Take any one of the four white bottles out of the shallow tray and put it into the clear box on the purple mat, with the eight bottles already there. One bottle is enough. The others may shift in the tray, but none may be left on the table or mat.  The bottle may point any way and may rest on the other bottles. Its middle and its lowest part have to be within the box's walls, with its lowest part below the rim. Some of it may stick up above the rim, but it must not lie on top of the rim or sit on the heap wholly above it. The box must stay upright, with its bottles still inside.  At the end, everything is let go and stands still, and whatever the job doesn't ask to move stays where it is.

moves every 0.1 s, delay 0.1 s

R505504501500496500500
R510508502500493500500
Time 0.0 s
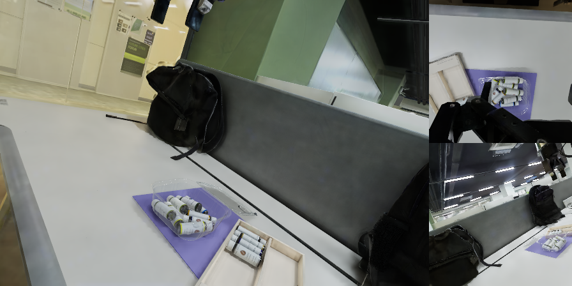C514 R477489345496600496426499567082e399403261

R520516503501486500494
R530522504501481500494
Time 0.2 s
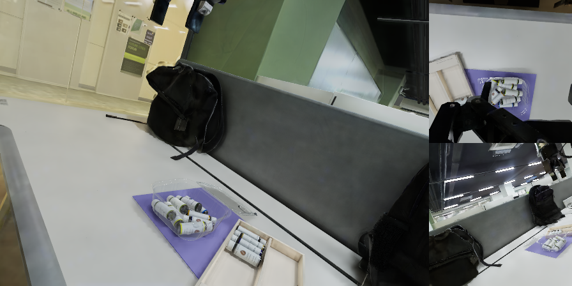C514 R478490345496600496424499564082e399403262

R537529505501476500491
R540532507501473500500
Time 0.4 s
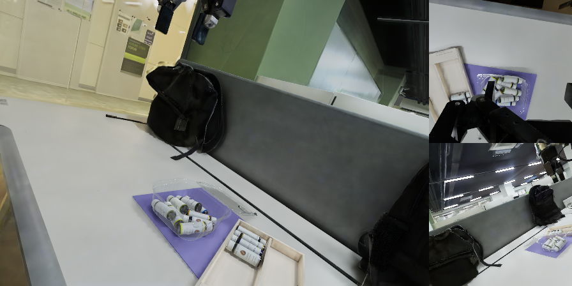C514 R482493345496600496418499557076e402402263

R541534509501472500492
R542533510501471500495
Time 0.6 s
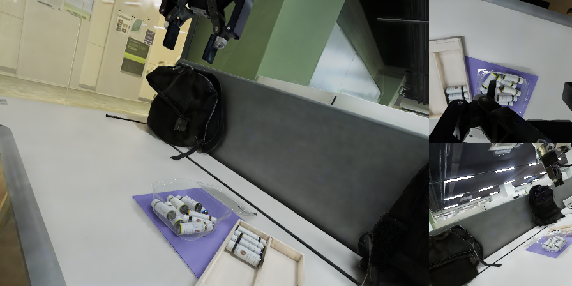C514 R487498345496600496411498546072e406401267

R543532510501471499492
R544531510501471499495
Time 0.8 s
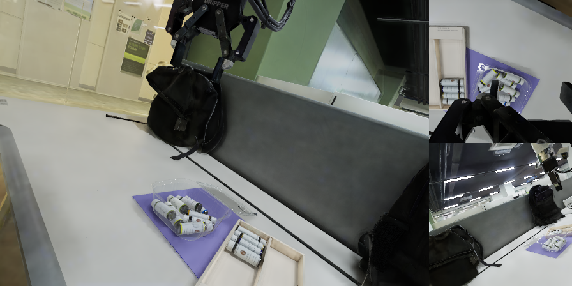C514 R492503346496600496406498533067e411399270

R544531510501471499492
R545531511501470499495
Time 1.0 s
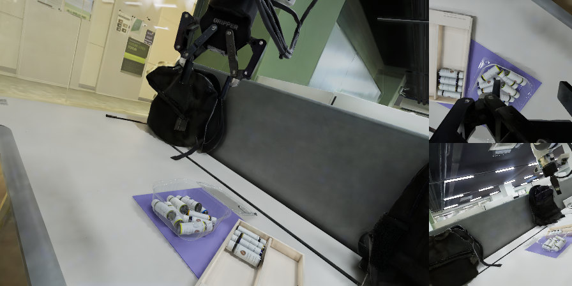C514 R497508347497600496402498520063e416399274

R545532511501470499492
R545533511501470499500
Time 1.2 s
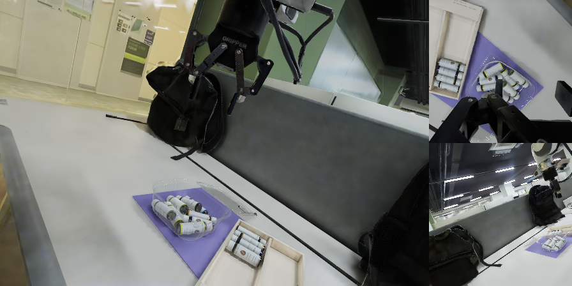C514 R502513348497600497400497505058e421399279

R544534511501471499492
R544534511501471500500
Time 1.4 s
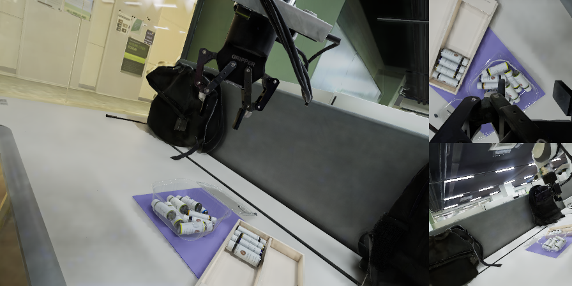C514 R508518348498600496401498490054e426399283

R542535512502471500492
R542536513502471500500
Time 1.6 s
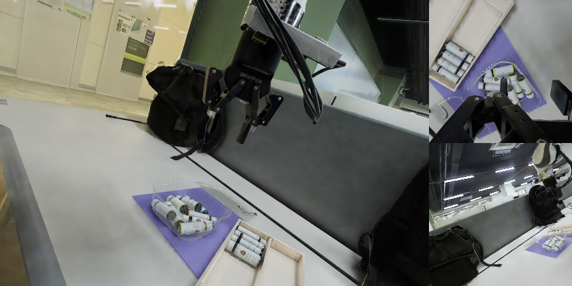C514 R513523349499600496403498476049e431400288

R541537513502472500492
R541538512502472500500
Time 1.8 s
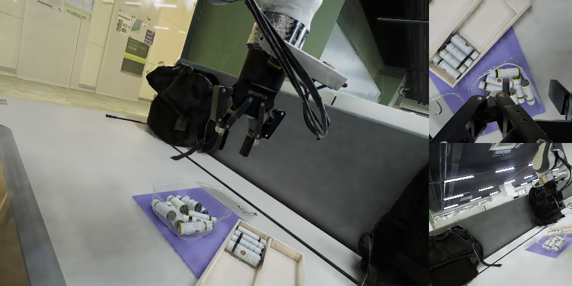C514 R518528350499600496408497462045e436402293

R541539511503472500492
R541539510503472500500
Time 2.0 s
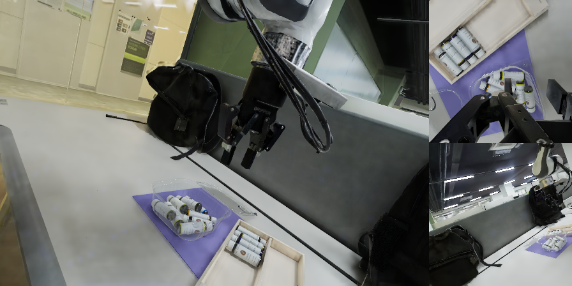C514 R522534351499600496414497449040e440404298

R540541509503472499500
R538542509503472499500
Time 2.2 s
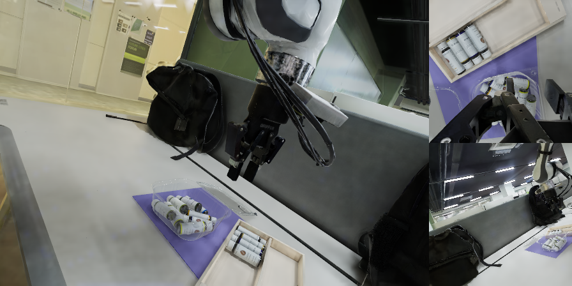C514 R527540351499600497422497438036e445407303

R533542510503473500500
R528538510503475500500
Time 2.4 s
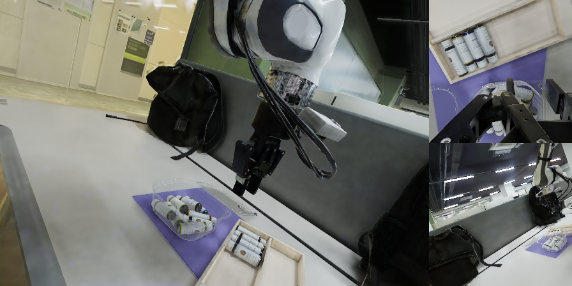C514 R531546352499600497432497427036e450410307

R524532510503479500500
R520526510503483499500
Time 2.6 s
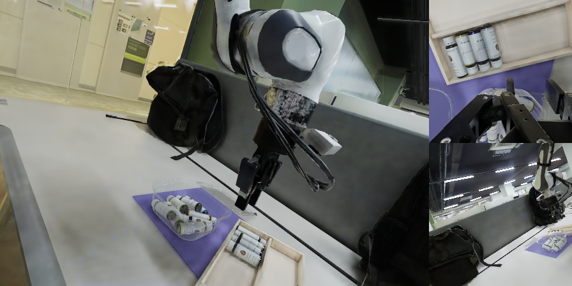C514 R534552352499600497441497419036e454413310

R517521509503486499500
R514517508503488499500
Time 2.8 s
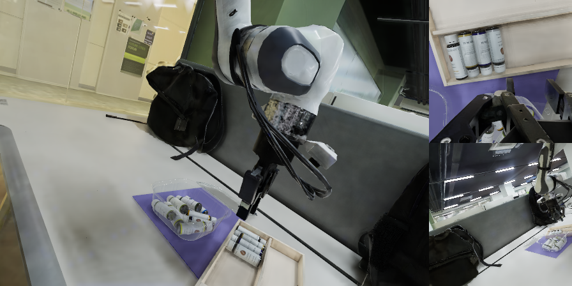C514 R536556352499600497448497415036e457416311

R512514508503490499500
R511510507503492499500
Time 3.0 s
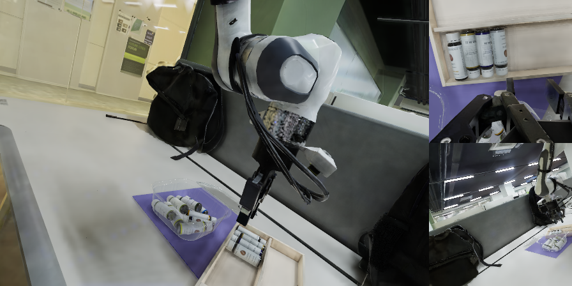C514 R537559353499600497453497412036e459417312

R510509506503493499500
R509508506503494499500
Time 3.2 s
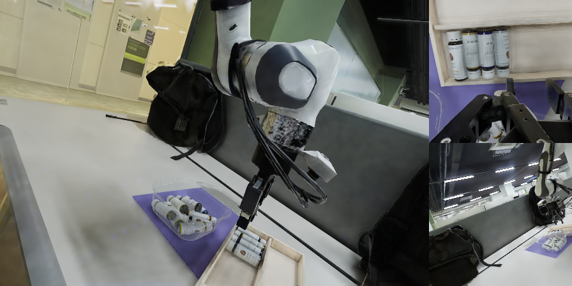C514 R537561353499600497456497410036e460418313

R508508505503494499500
R508509505503494499500
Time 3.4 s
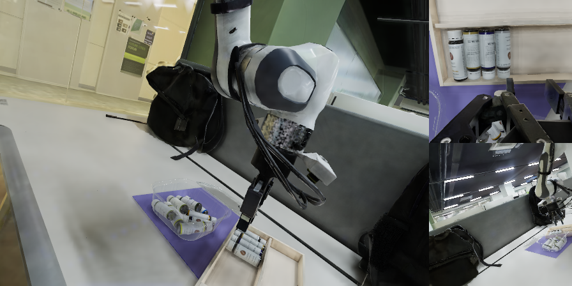C514 R538562353499600497459497409036e461419313

R508506505503495499500
R508504505503496499500
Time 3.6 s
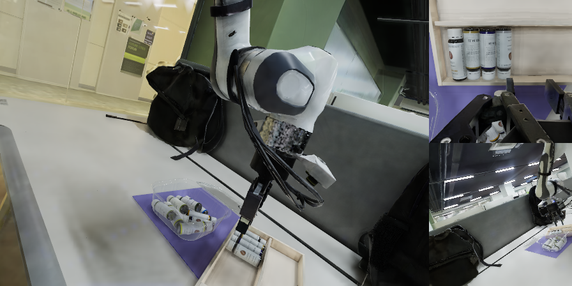C514 R538564353499600497461497408036e462420313

R508501505503498499500
R508499505503499499500
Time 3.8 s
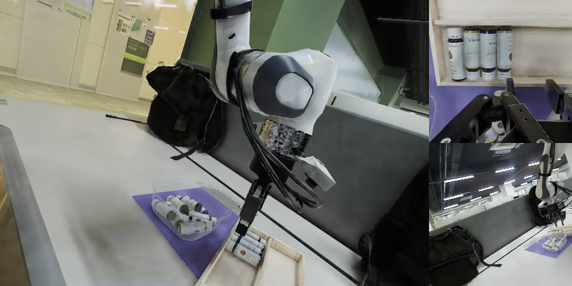C514 R538564353499600497462497407036e462420314

R507499505503499499500
R507499505503499499500
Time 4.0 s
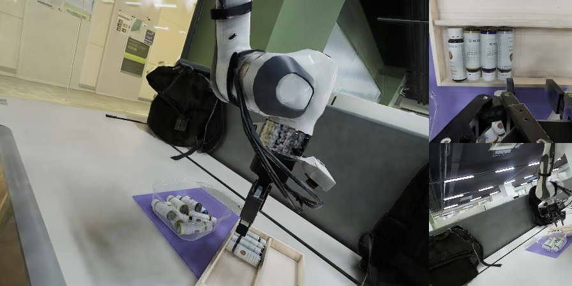C514 R538564353499600497463497407036e463420313

R505500504
R503500502
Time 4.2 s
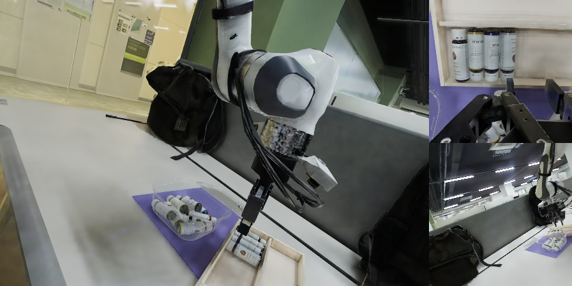C514 R539564354500600499463499407036e463420313

R502501501
hold
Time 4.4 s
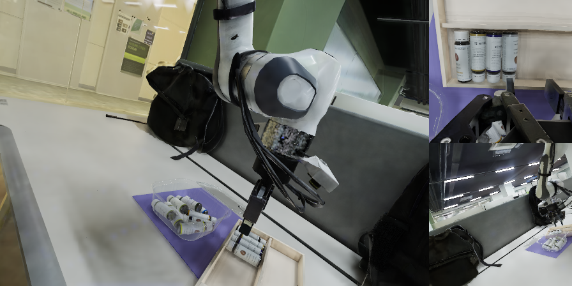C514 R540564354500600500463500407036e463421313

hold
hold
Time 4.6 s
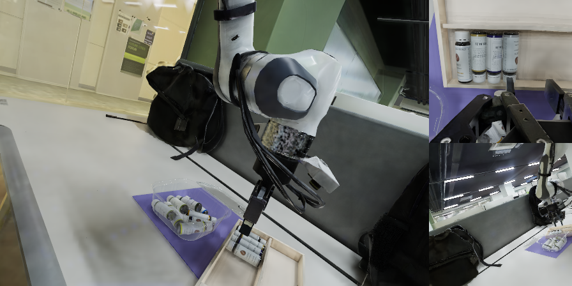C514 R540564354500600500463500407036e464421313

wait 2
R502506500
R505513500
R508520500
R510525500
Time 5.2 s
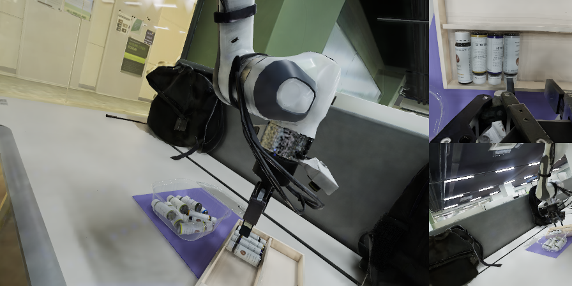C514 R540566355500600500463500407036e464422314

R511526500
R511524500
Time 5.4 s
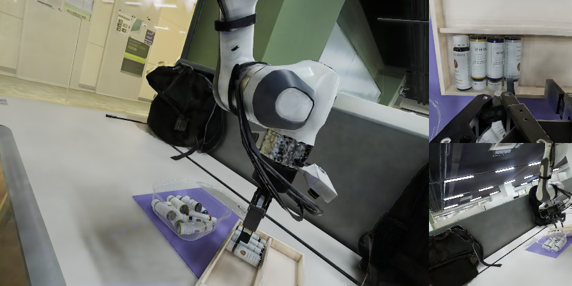C514 R541569354500600500463500407036e466424314

R509518501
R507515502
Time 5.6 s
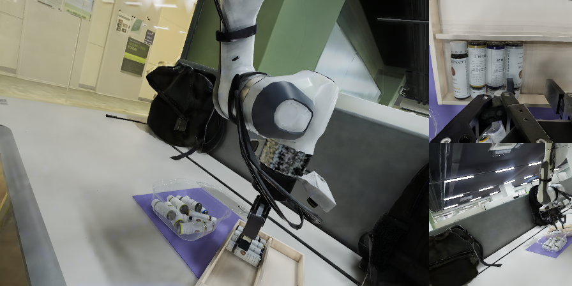C514 R543573354500600500463500407036e469426315

R504512502
R502510502
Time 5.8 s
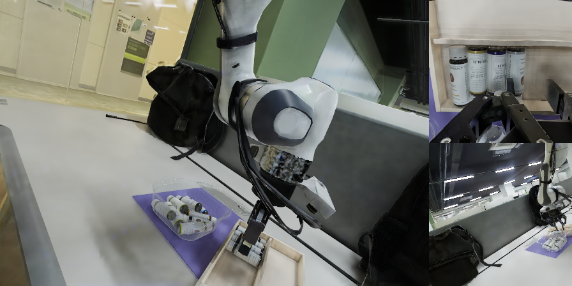C514 R544575354500600500463500407036e470428316

R501510501
R501509501
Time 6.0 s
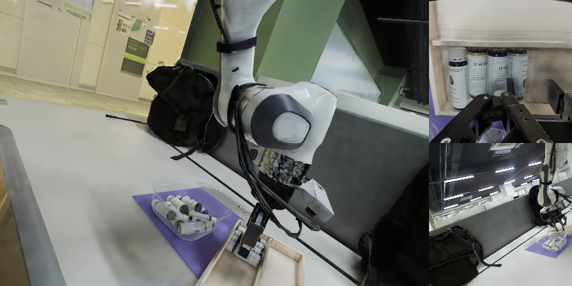C514 R544577354500600500463500407036e471429317

R501507501
R501507500
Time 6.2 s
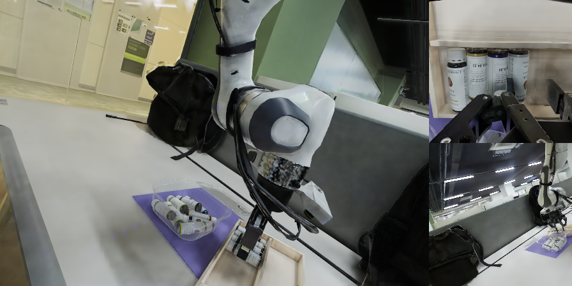C514 R544578354500600500463500407036e471430317

R501507500
R501506500
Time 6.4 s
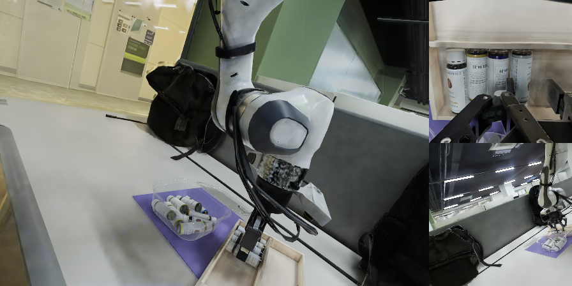C514 R544579354500600500463500407036e472431317

R501504500
hold
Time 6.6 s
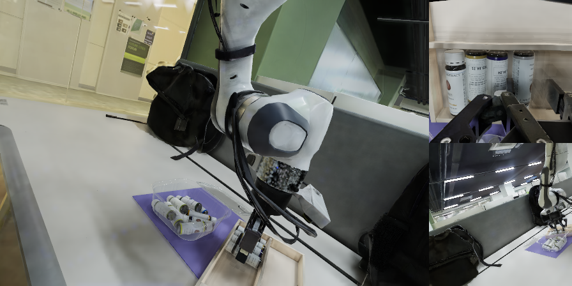C514 R544580354500600500463500407036e472431317

hold
R500503500
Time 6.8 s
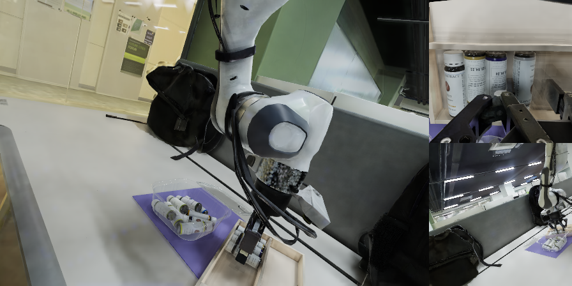C514 R544580354500600500463500407036e472432317

R499506498
R499506498
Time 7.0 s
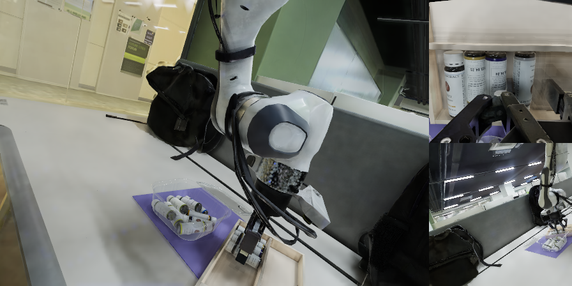C514 R544580354500600500463500407036e473432317

R499508497500500500492
R498508497500500500492
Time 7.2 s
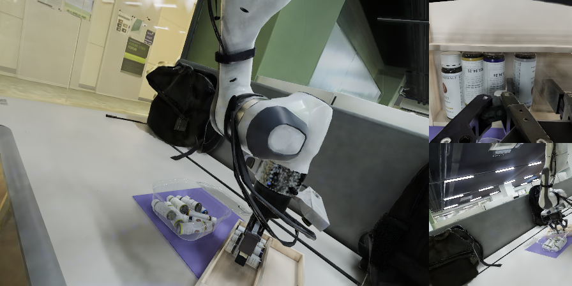C514 R544581354500600500463500407036e473432317

R498507497500500500493
R498506498
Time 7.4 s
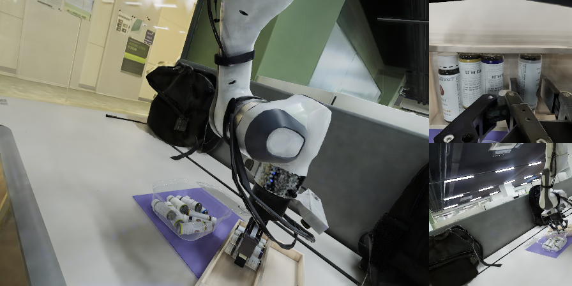C514 R544583354500600500463500407028e473433317

R499504498
R499503498
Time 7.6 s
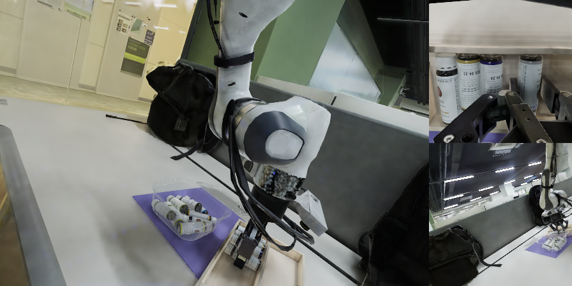C514 R544583354500600500463500407028e474433317

R498503498500500500472
R498503498500500500472
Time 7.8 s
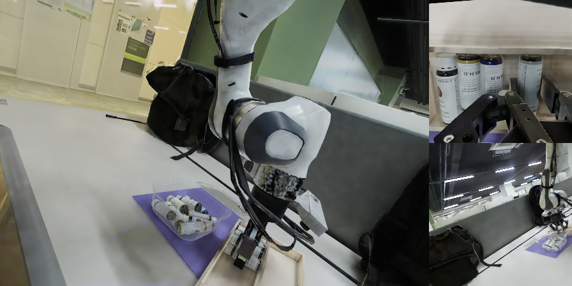C514 R544583354500600500463500407027e474433317

R498503498500500500474
R498504498500500500478
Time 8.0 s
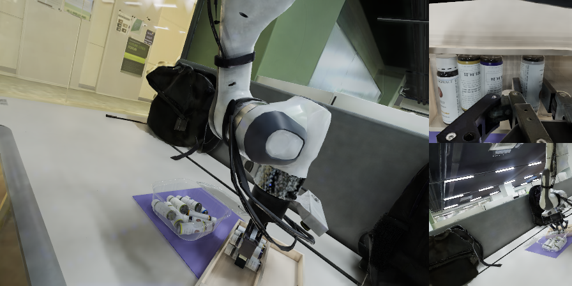C514 R544583354500600500463500407022e474433317

R497504498500500500478
R497504499500500500479
R497504499
R497504498
R497504498
R497504498
R497504498
R497504498
R497504498
R497504498
R497504498
R497504498
R497504498
R497504498
R497497498
R497491498
R497479498
R497467498
R494450500
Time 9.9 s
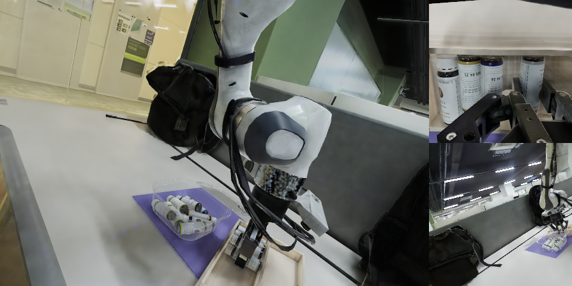C514 R545582354501600501463501407022e474433317

R489437501
R473431507
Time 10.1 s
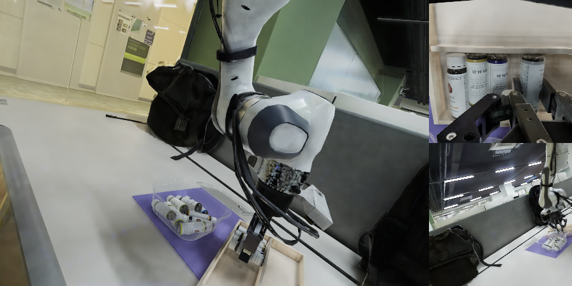C514 R546578355502600502463502407022e472430316

R459430513498500502490
R448443517497500502490
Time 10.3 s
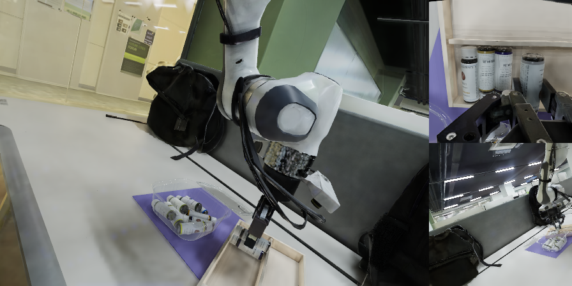C514 R545570357502600503464503407022e468426314

R444455518496501502490
R445466515496501501490
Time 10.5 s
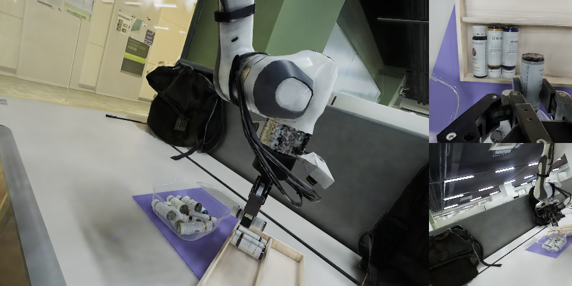C514 R539563362501600503465503407022e463421313

R448476514496502501490
R449482513496502501490
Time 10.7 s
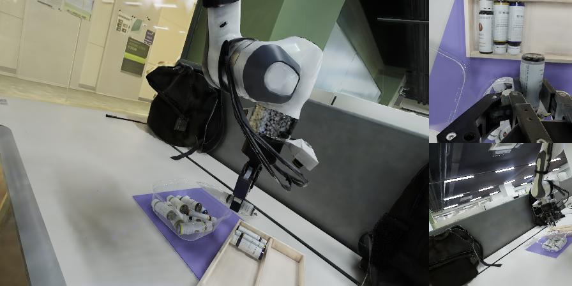C514 R532559366500600503465503406022e459418313

R452485512496502501490
R465487505497502500490
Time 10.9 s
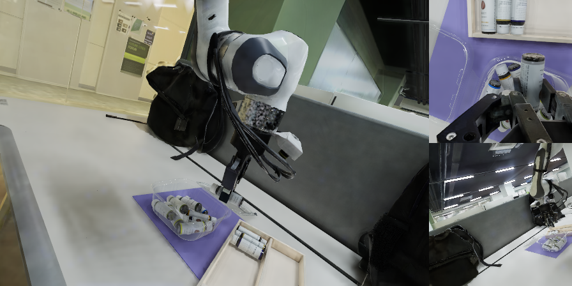C514 R525558370500600503465502406022e456416314

R470490503497502499490
R475492502497503499490
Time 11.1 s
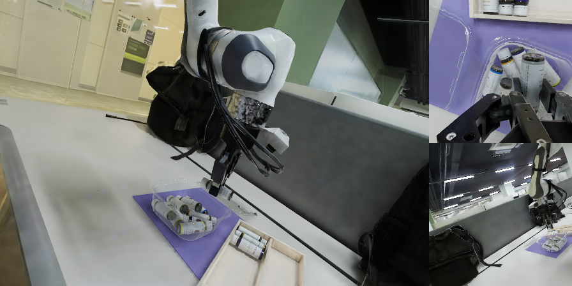C514 R520558372499600502465502406022e454415314

R476493503497503499490
R478494504498502498490
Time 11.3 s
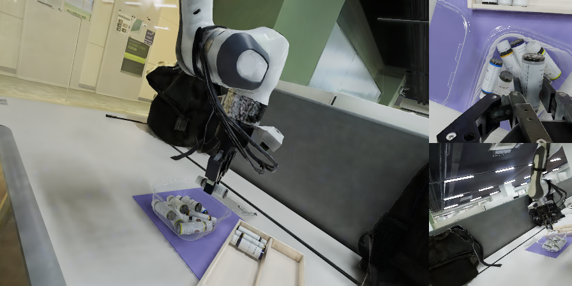C514 R517559374498600502465501406022e453415315

R482493502498502498490
R485494500498502498490
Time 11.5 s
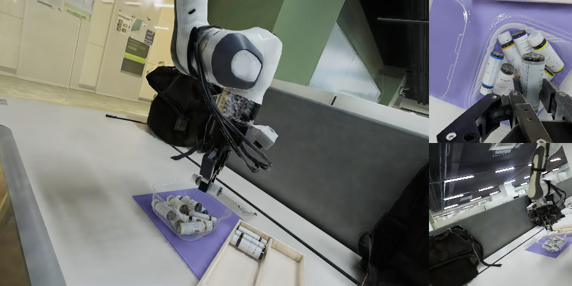C514 R514559375498600501465501406022e453415315

R488494499498502498490
R489494498498502498490
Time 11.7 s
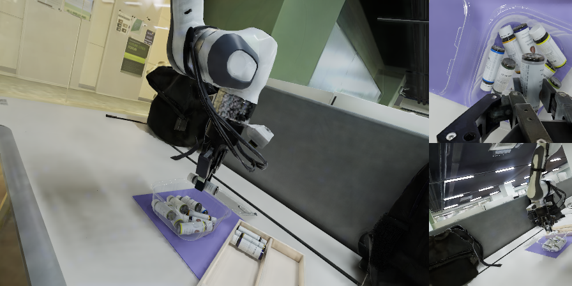C514 R512560376498600501465500406022e452415316

R490495499498502497490
R490496499498502497490
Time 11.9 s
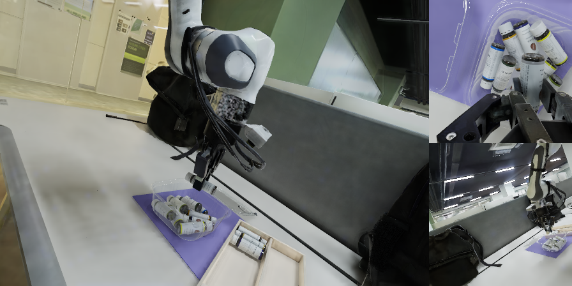C514 R511560377498600501465500406022e452415316

R490496499498502498490
R492495498499502498490
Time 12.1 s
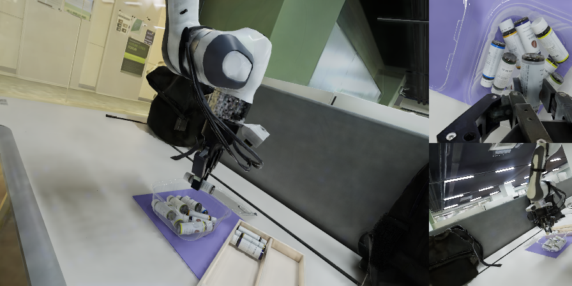C514 R510561377498600501465500406022e452415316

R495495497499502498490
R497494496499502498490
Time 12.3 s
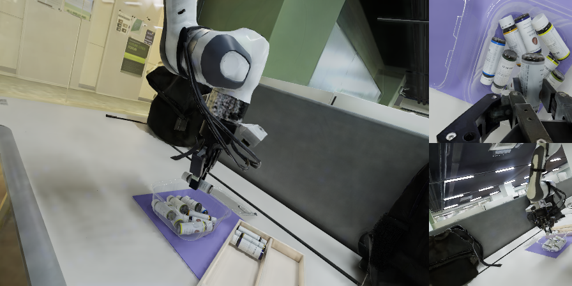C514 R509561378498600501465500406022e452415316

R497494496498502498490
R497493496498502498490
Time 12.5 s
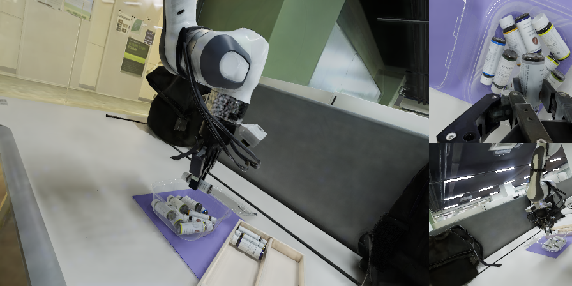C514 R509561378498600501465501406022e451415316

R497493496498502498490
R497493496
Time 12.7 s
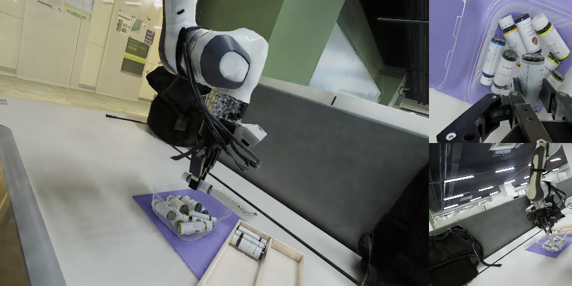C514 R509561378499600501464500407022e451415316

R498493496
R499494496
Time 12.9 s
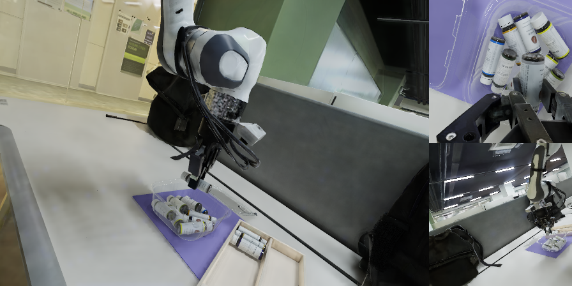C514 R508561378499600500464500407022e451415316

R500496496
R500498497
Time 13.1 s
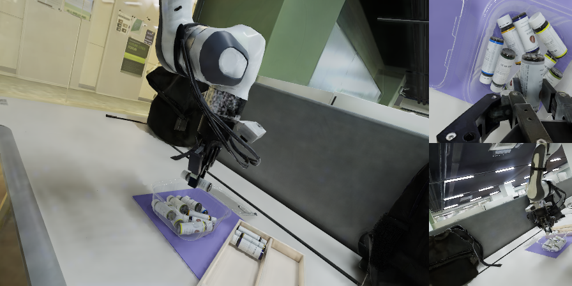C514 R508560377500600500463500407022e450414316

hold
hold
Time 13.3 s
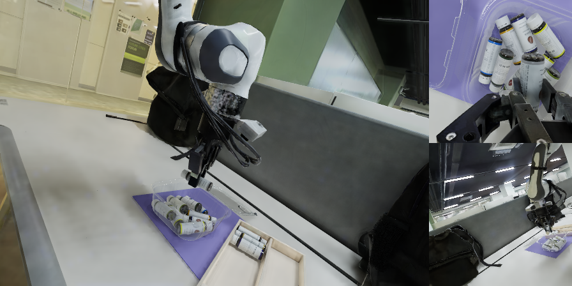C514 R508559377500600500463500407022e450414316

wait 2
R501511501
R502520501
R503528501
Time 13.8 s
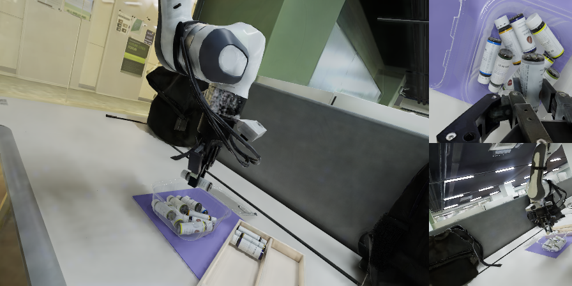C514 R508560376500600500463500407022e450414316

R505532503
R507531504
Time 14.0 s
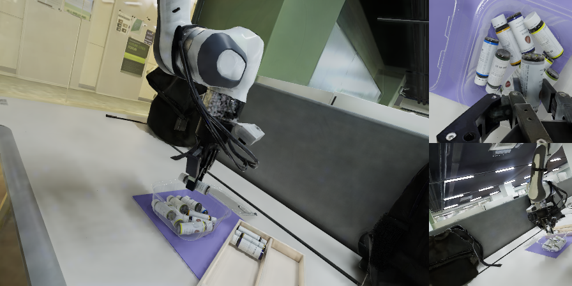C514 R507562375500600499463499407022e451415317

R507527506
R508523507
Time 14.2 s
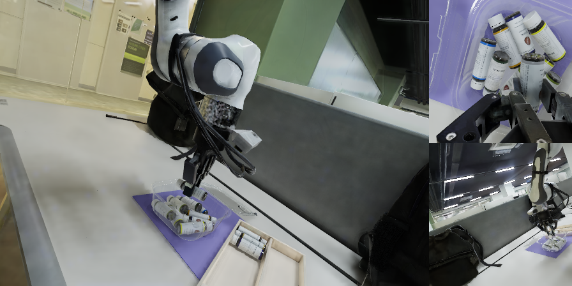C514 R507566375499600498463498407022e452417318

R509519508
R509517509
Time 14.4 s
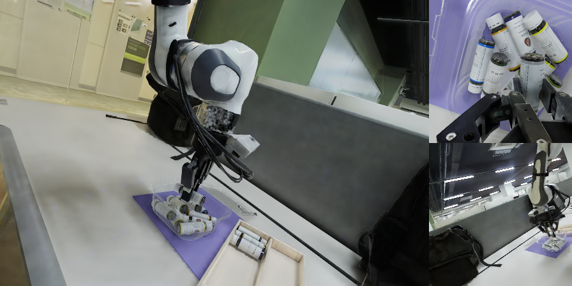C514 R507569375499600498463498407022e453418319

R509514509
R508514508
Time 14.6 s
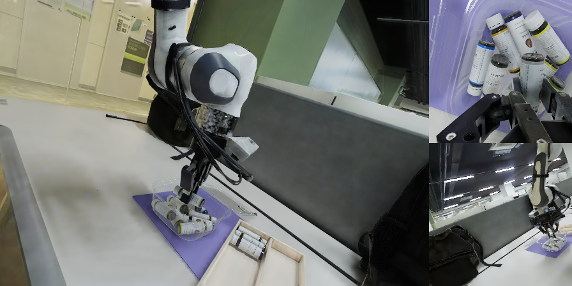C514 R507570375499600498463498407022e454419320

R508515508
R508515508
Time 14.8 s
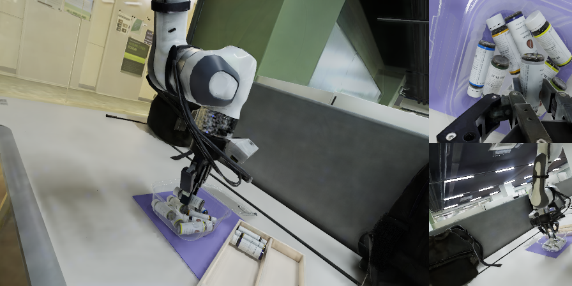C514 R507571375500600498463498407022e454419321

R508514508
R508511508
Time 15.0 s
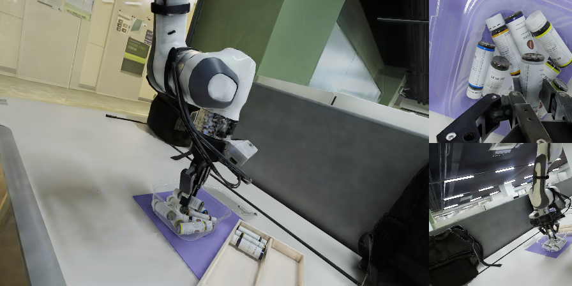C514 R507572375500600498463498407022e455420321

R508509508
R508508508
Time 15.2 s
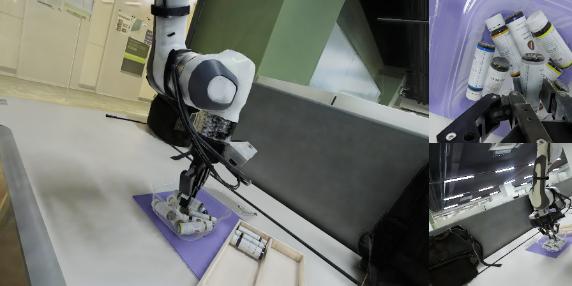C514 R507573375500600498463498407022e455420321

R507507508
R507508508
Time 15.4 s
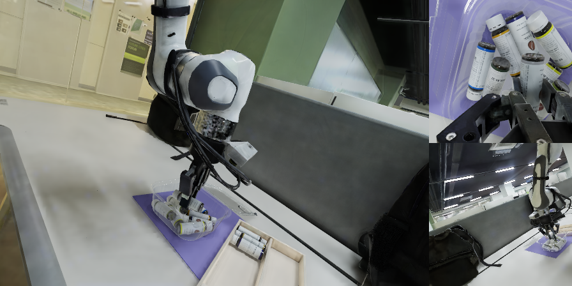C514 R508573375500600498463498407022e455420322

R506507507
R504506505
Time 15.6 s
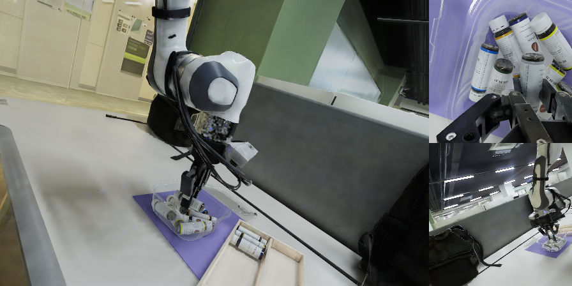C514 R508573376500600499463499407022e456421322

R502504503
hold
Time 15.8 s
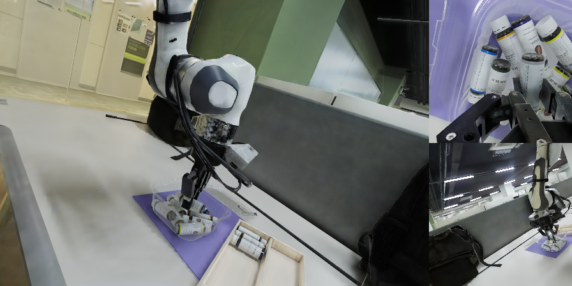C514 R509575377500600499463499407022e456422323

hold
R499498500
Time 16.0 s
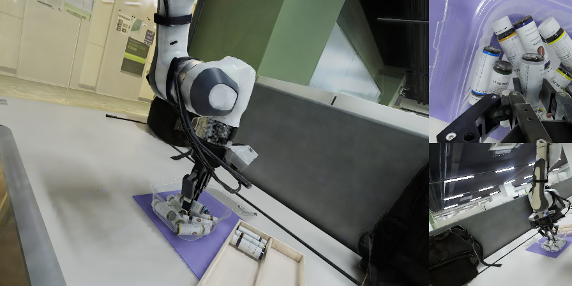C514 R509575377500600499463499407022e457423323

R499497499
R499498499
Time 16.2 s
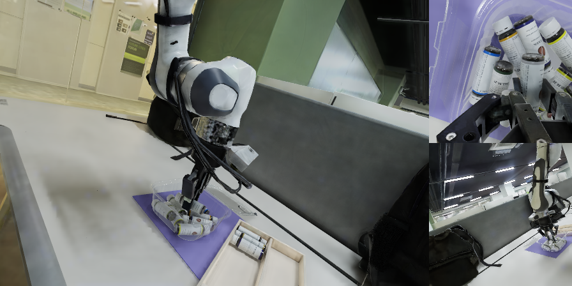C514 R509575377500600500463500407022e457423323

R499498499
R499498499
R499498499
R499498498
R499498498
R499498498
R499498498
R499498498
R499498498
R498499498
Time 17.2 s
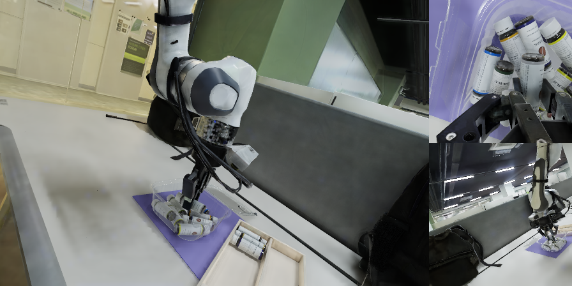C514 R510575377500600500463500407022e457423323

R498499498
R498500498500500500518
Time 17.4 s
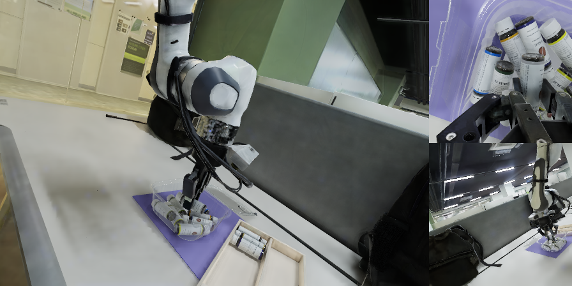C514 R510575377500600500463500407022e457423323

R498500499500500500518
R499500499500500500518
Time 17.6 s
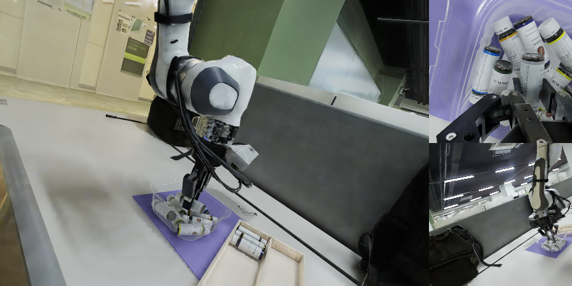C514 R509575377500600500463500407026e457422323

R500500500500500500511
hold
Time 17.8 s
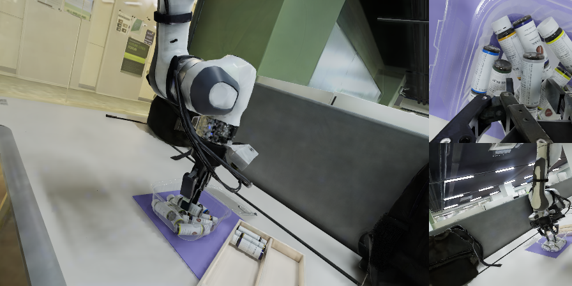C514 R509575377500600500463500407039e457422322

hold
hold
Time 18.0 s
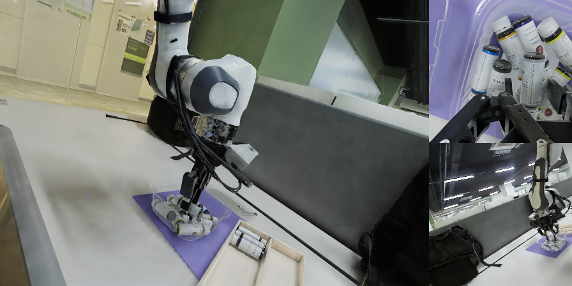C514 R509574377500600500463500407040e457422322

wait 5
R500492500
R500483500
R500465500500500500520
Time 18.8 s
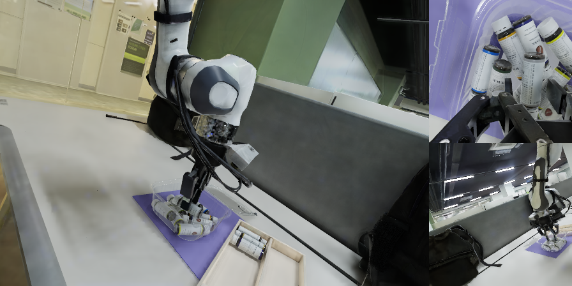C514 R509574377500600500463500407040e457422322

R499449499500500501520
R497434497499500501540
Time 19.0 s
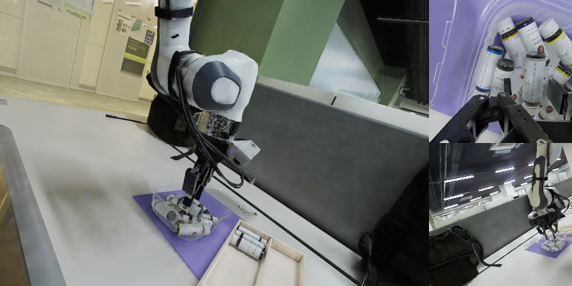C514 R510570378501600501463501407047e455420321

R496425495499500501531
R495430494499500501523
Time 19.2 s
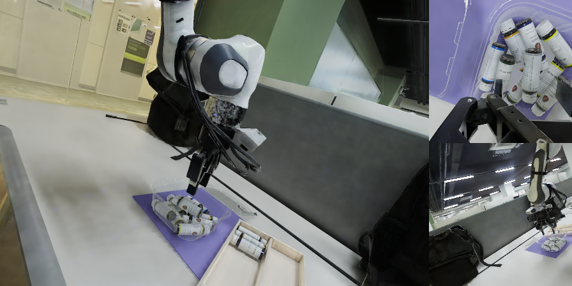C514 R511561378501600501464501407064e452416317

R494439493499500501514
R493461493499500501505
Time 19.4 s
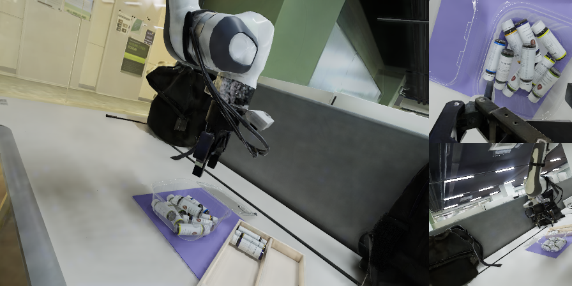C514 R511551378501600501464501407080e448411312

R494481494
R495494495
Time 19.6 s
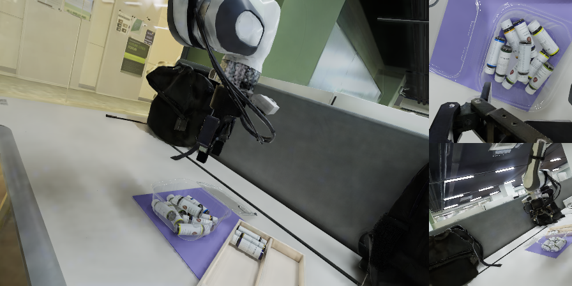C514 R510544378501600501464502407082e445409309

R496501496
R497501497
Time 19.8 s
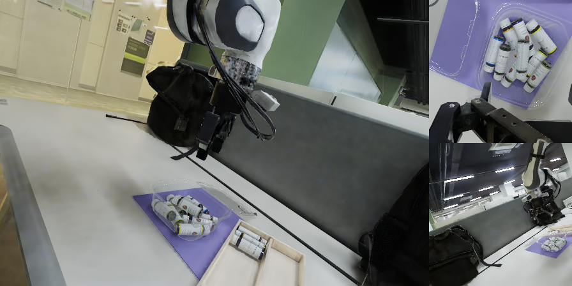C514 R510543377501600501464502407082e444408308

R498500498
hold
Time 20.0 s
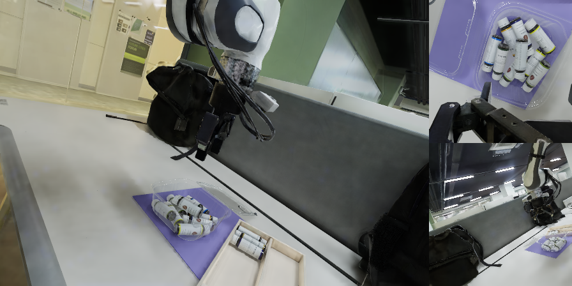C514 R509544377500600501464501407082e444408308

hold
hold
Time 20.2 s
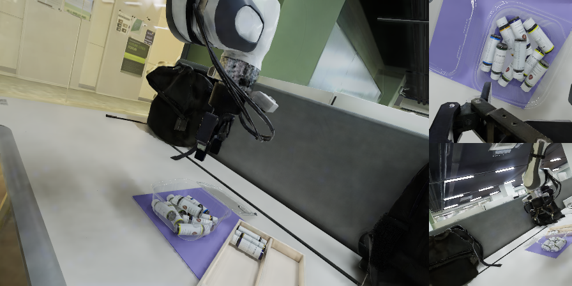C514 R509544377500600500464500407082e444408308

hold
R501498501
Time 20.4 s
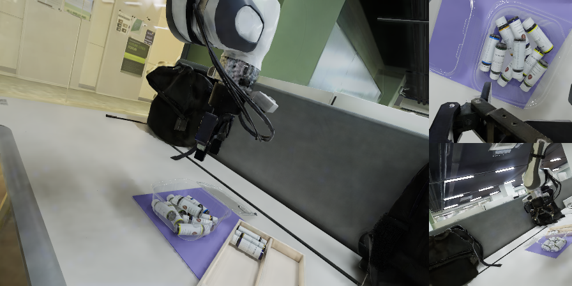C514 R509544376500600500464500407082e444408308

R501498501
R501498501
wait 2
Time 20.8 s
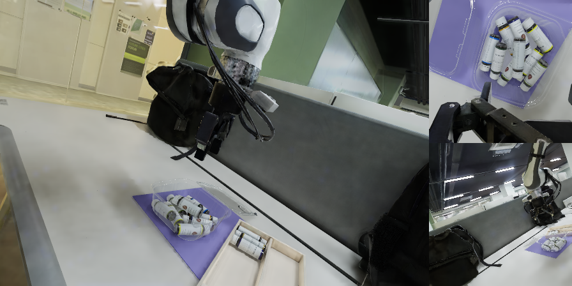C514 R509543376500600500464500407082e444408308

hold
hold
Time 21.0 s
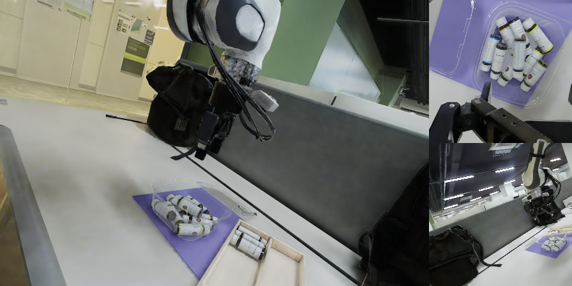C514 R509543377500600500464500407082e444408308

hold
hold
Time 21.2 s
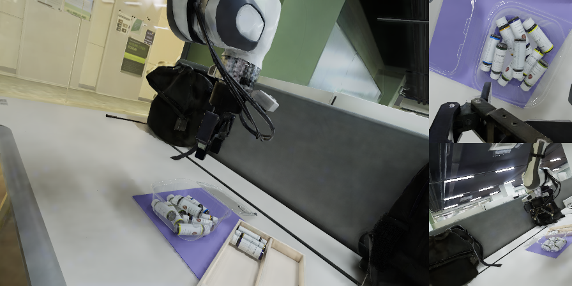C514 R509543377500600500464500407082e444408308

hold
hold
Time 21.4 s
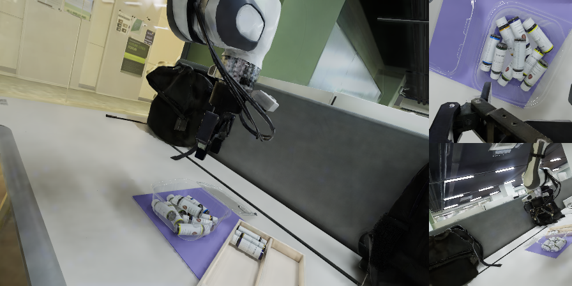C514 R509543377500600500464500407082e444408308

hold
hold
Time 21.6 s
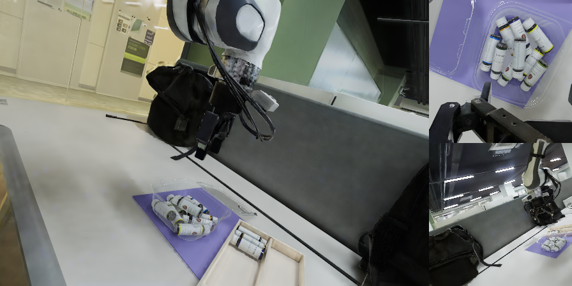C514 R509543377500600500464500407082e444408308

hold
hold
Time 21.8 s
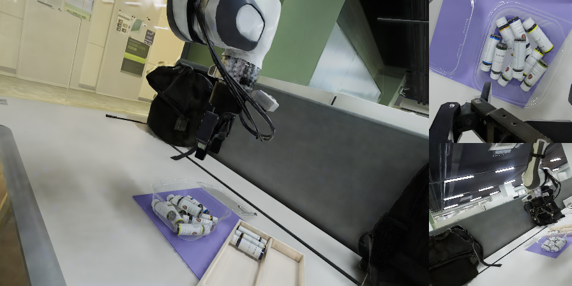C514 R509543377500600500464500407082e444408308

hold
hold
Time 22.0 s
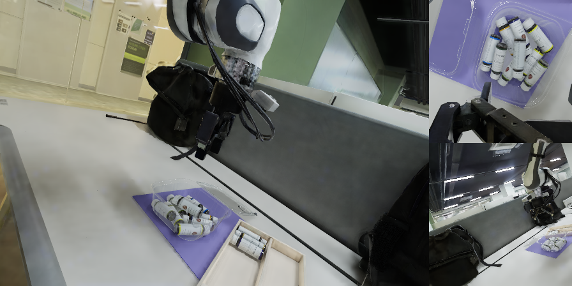C514 R509543377500600500464500407082e444408308

done
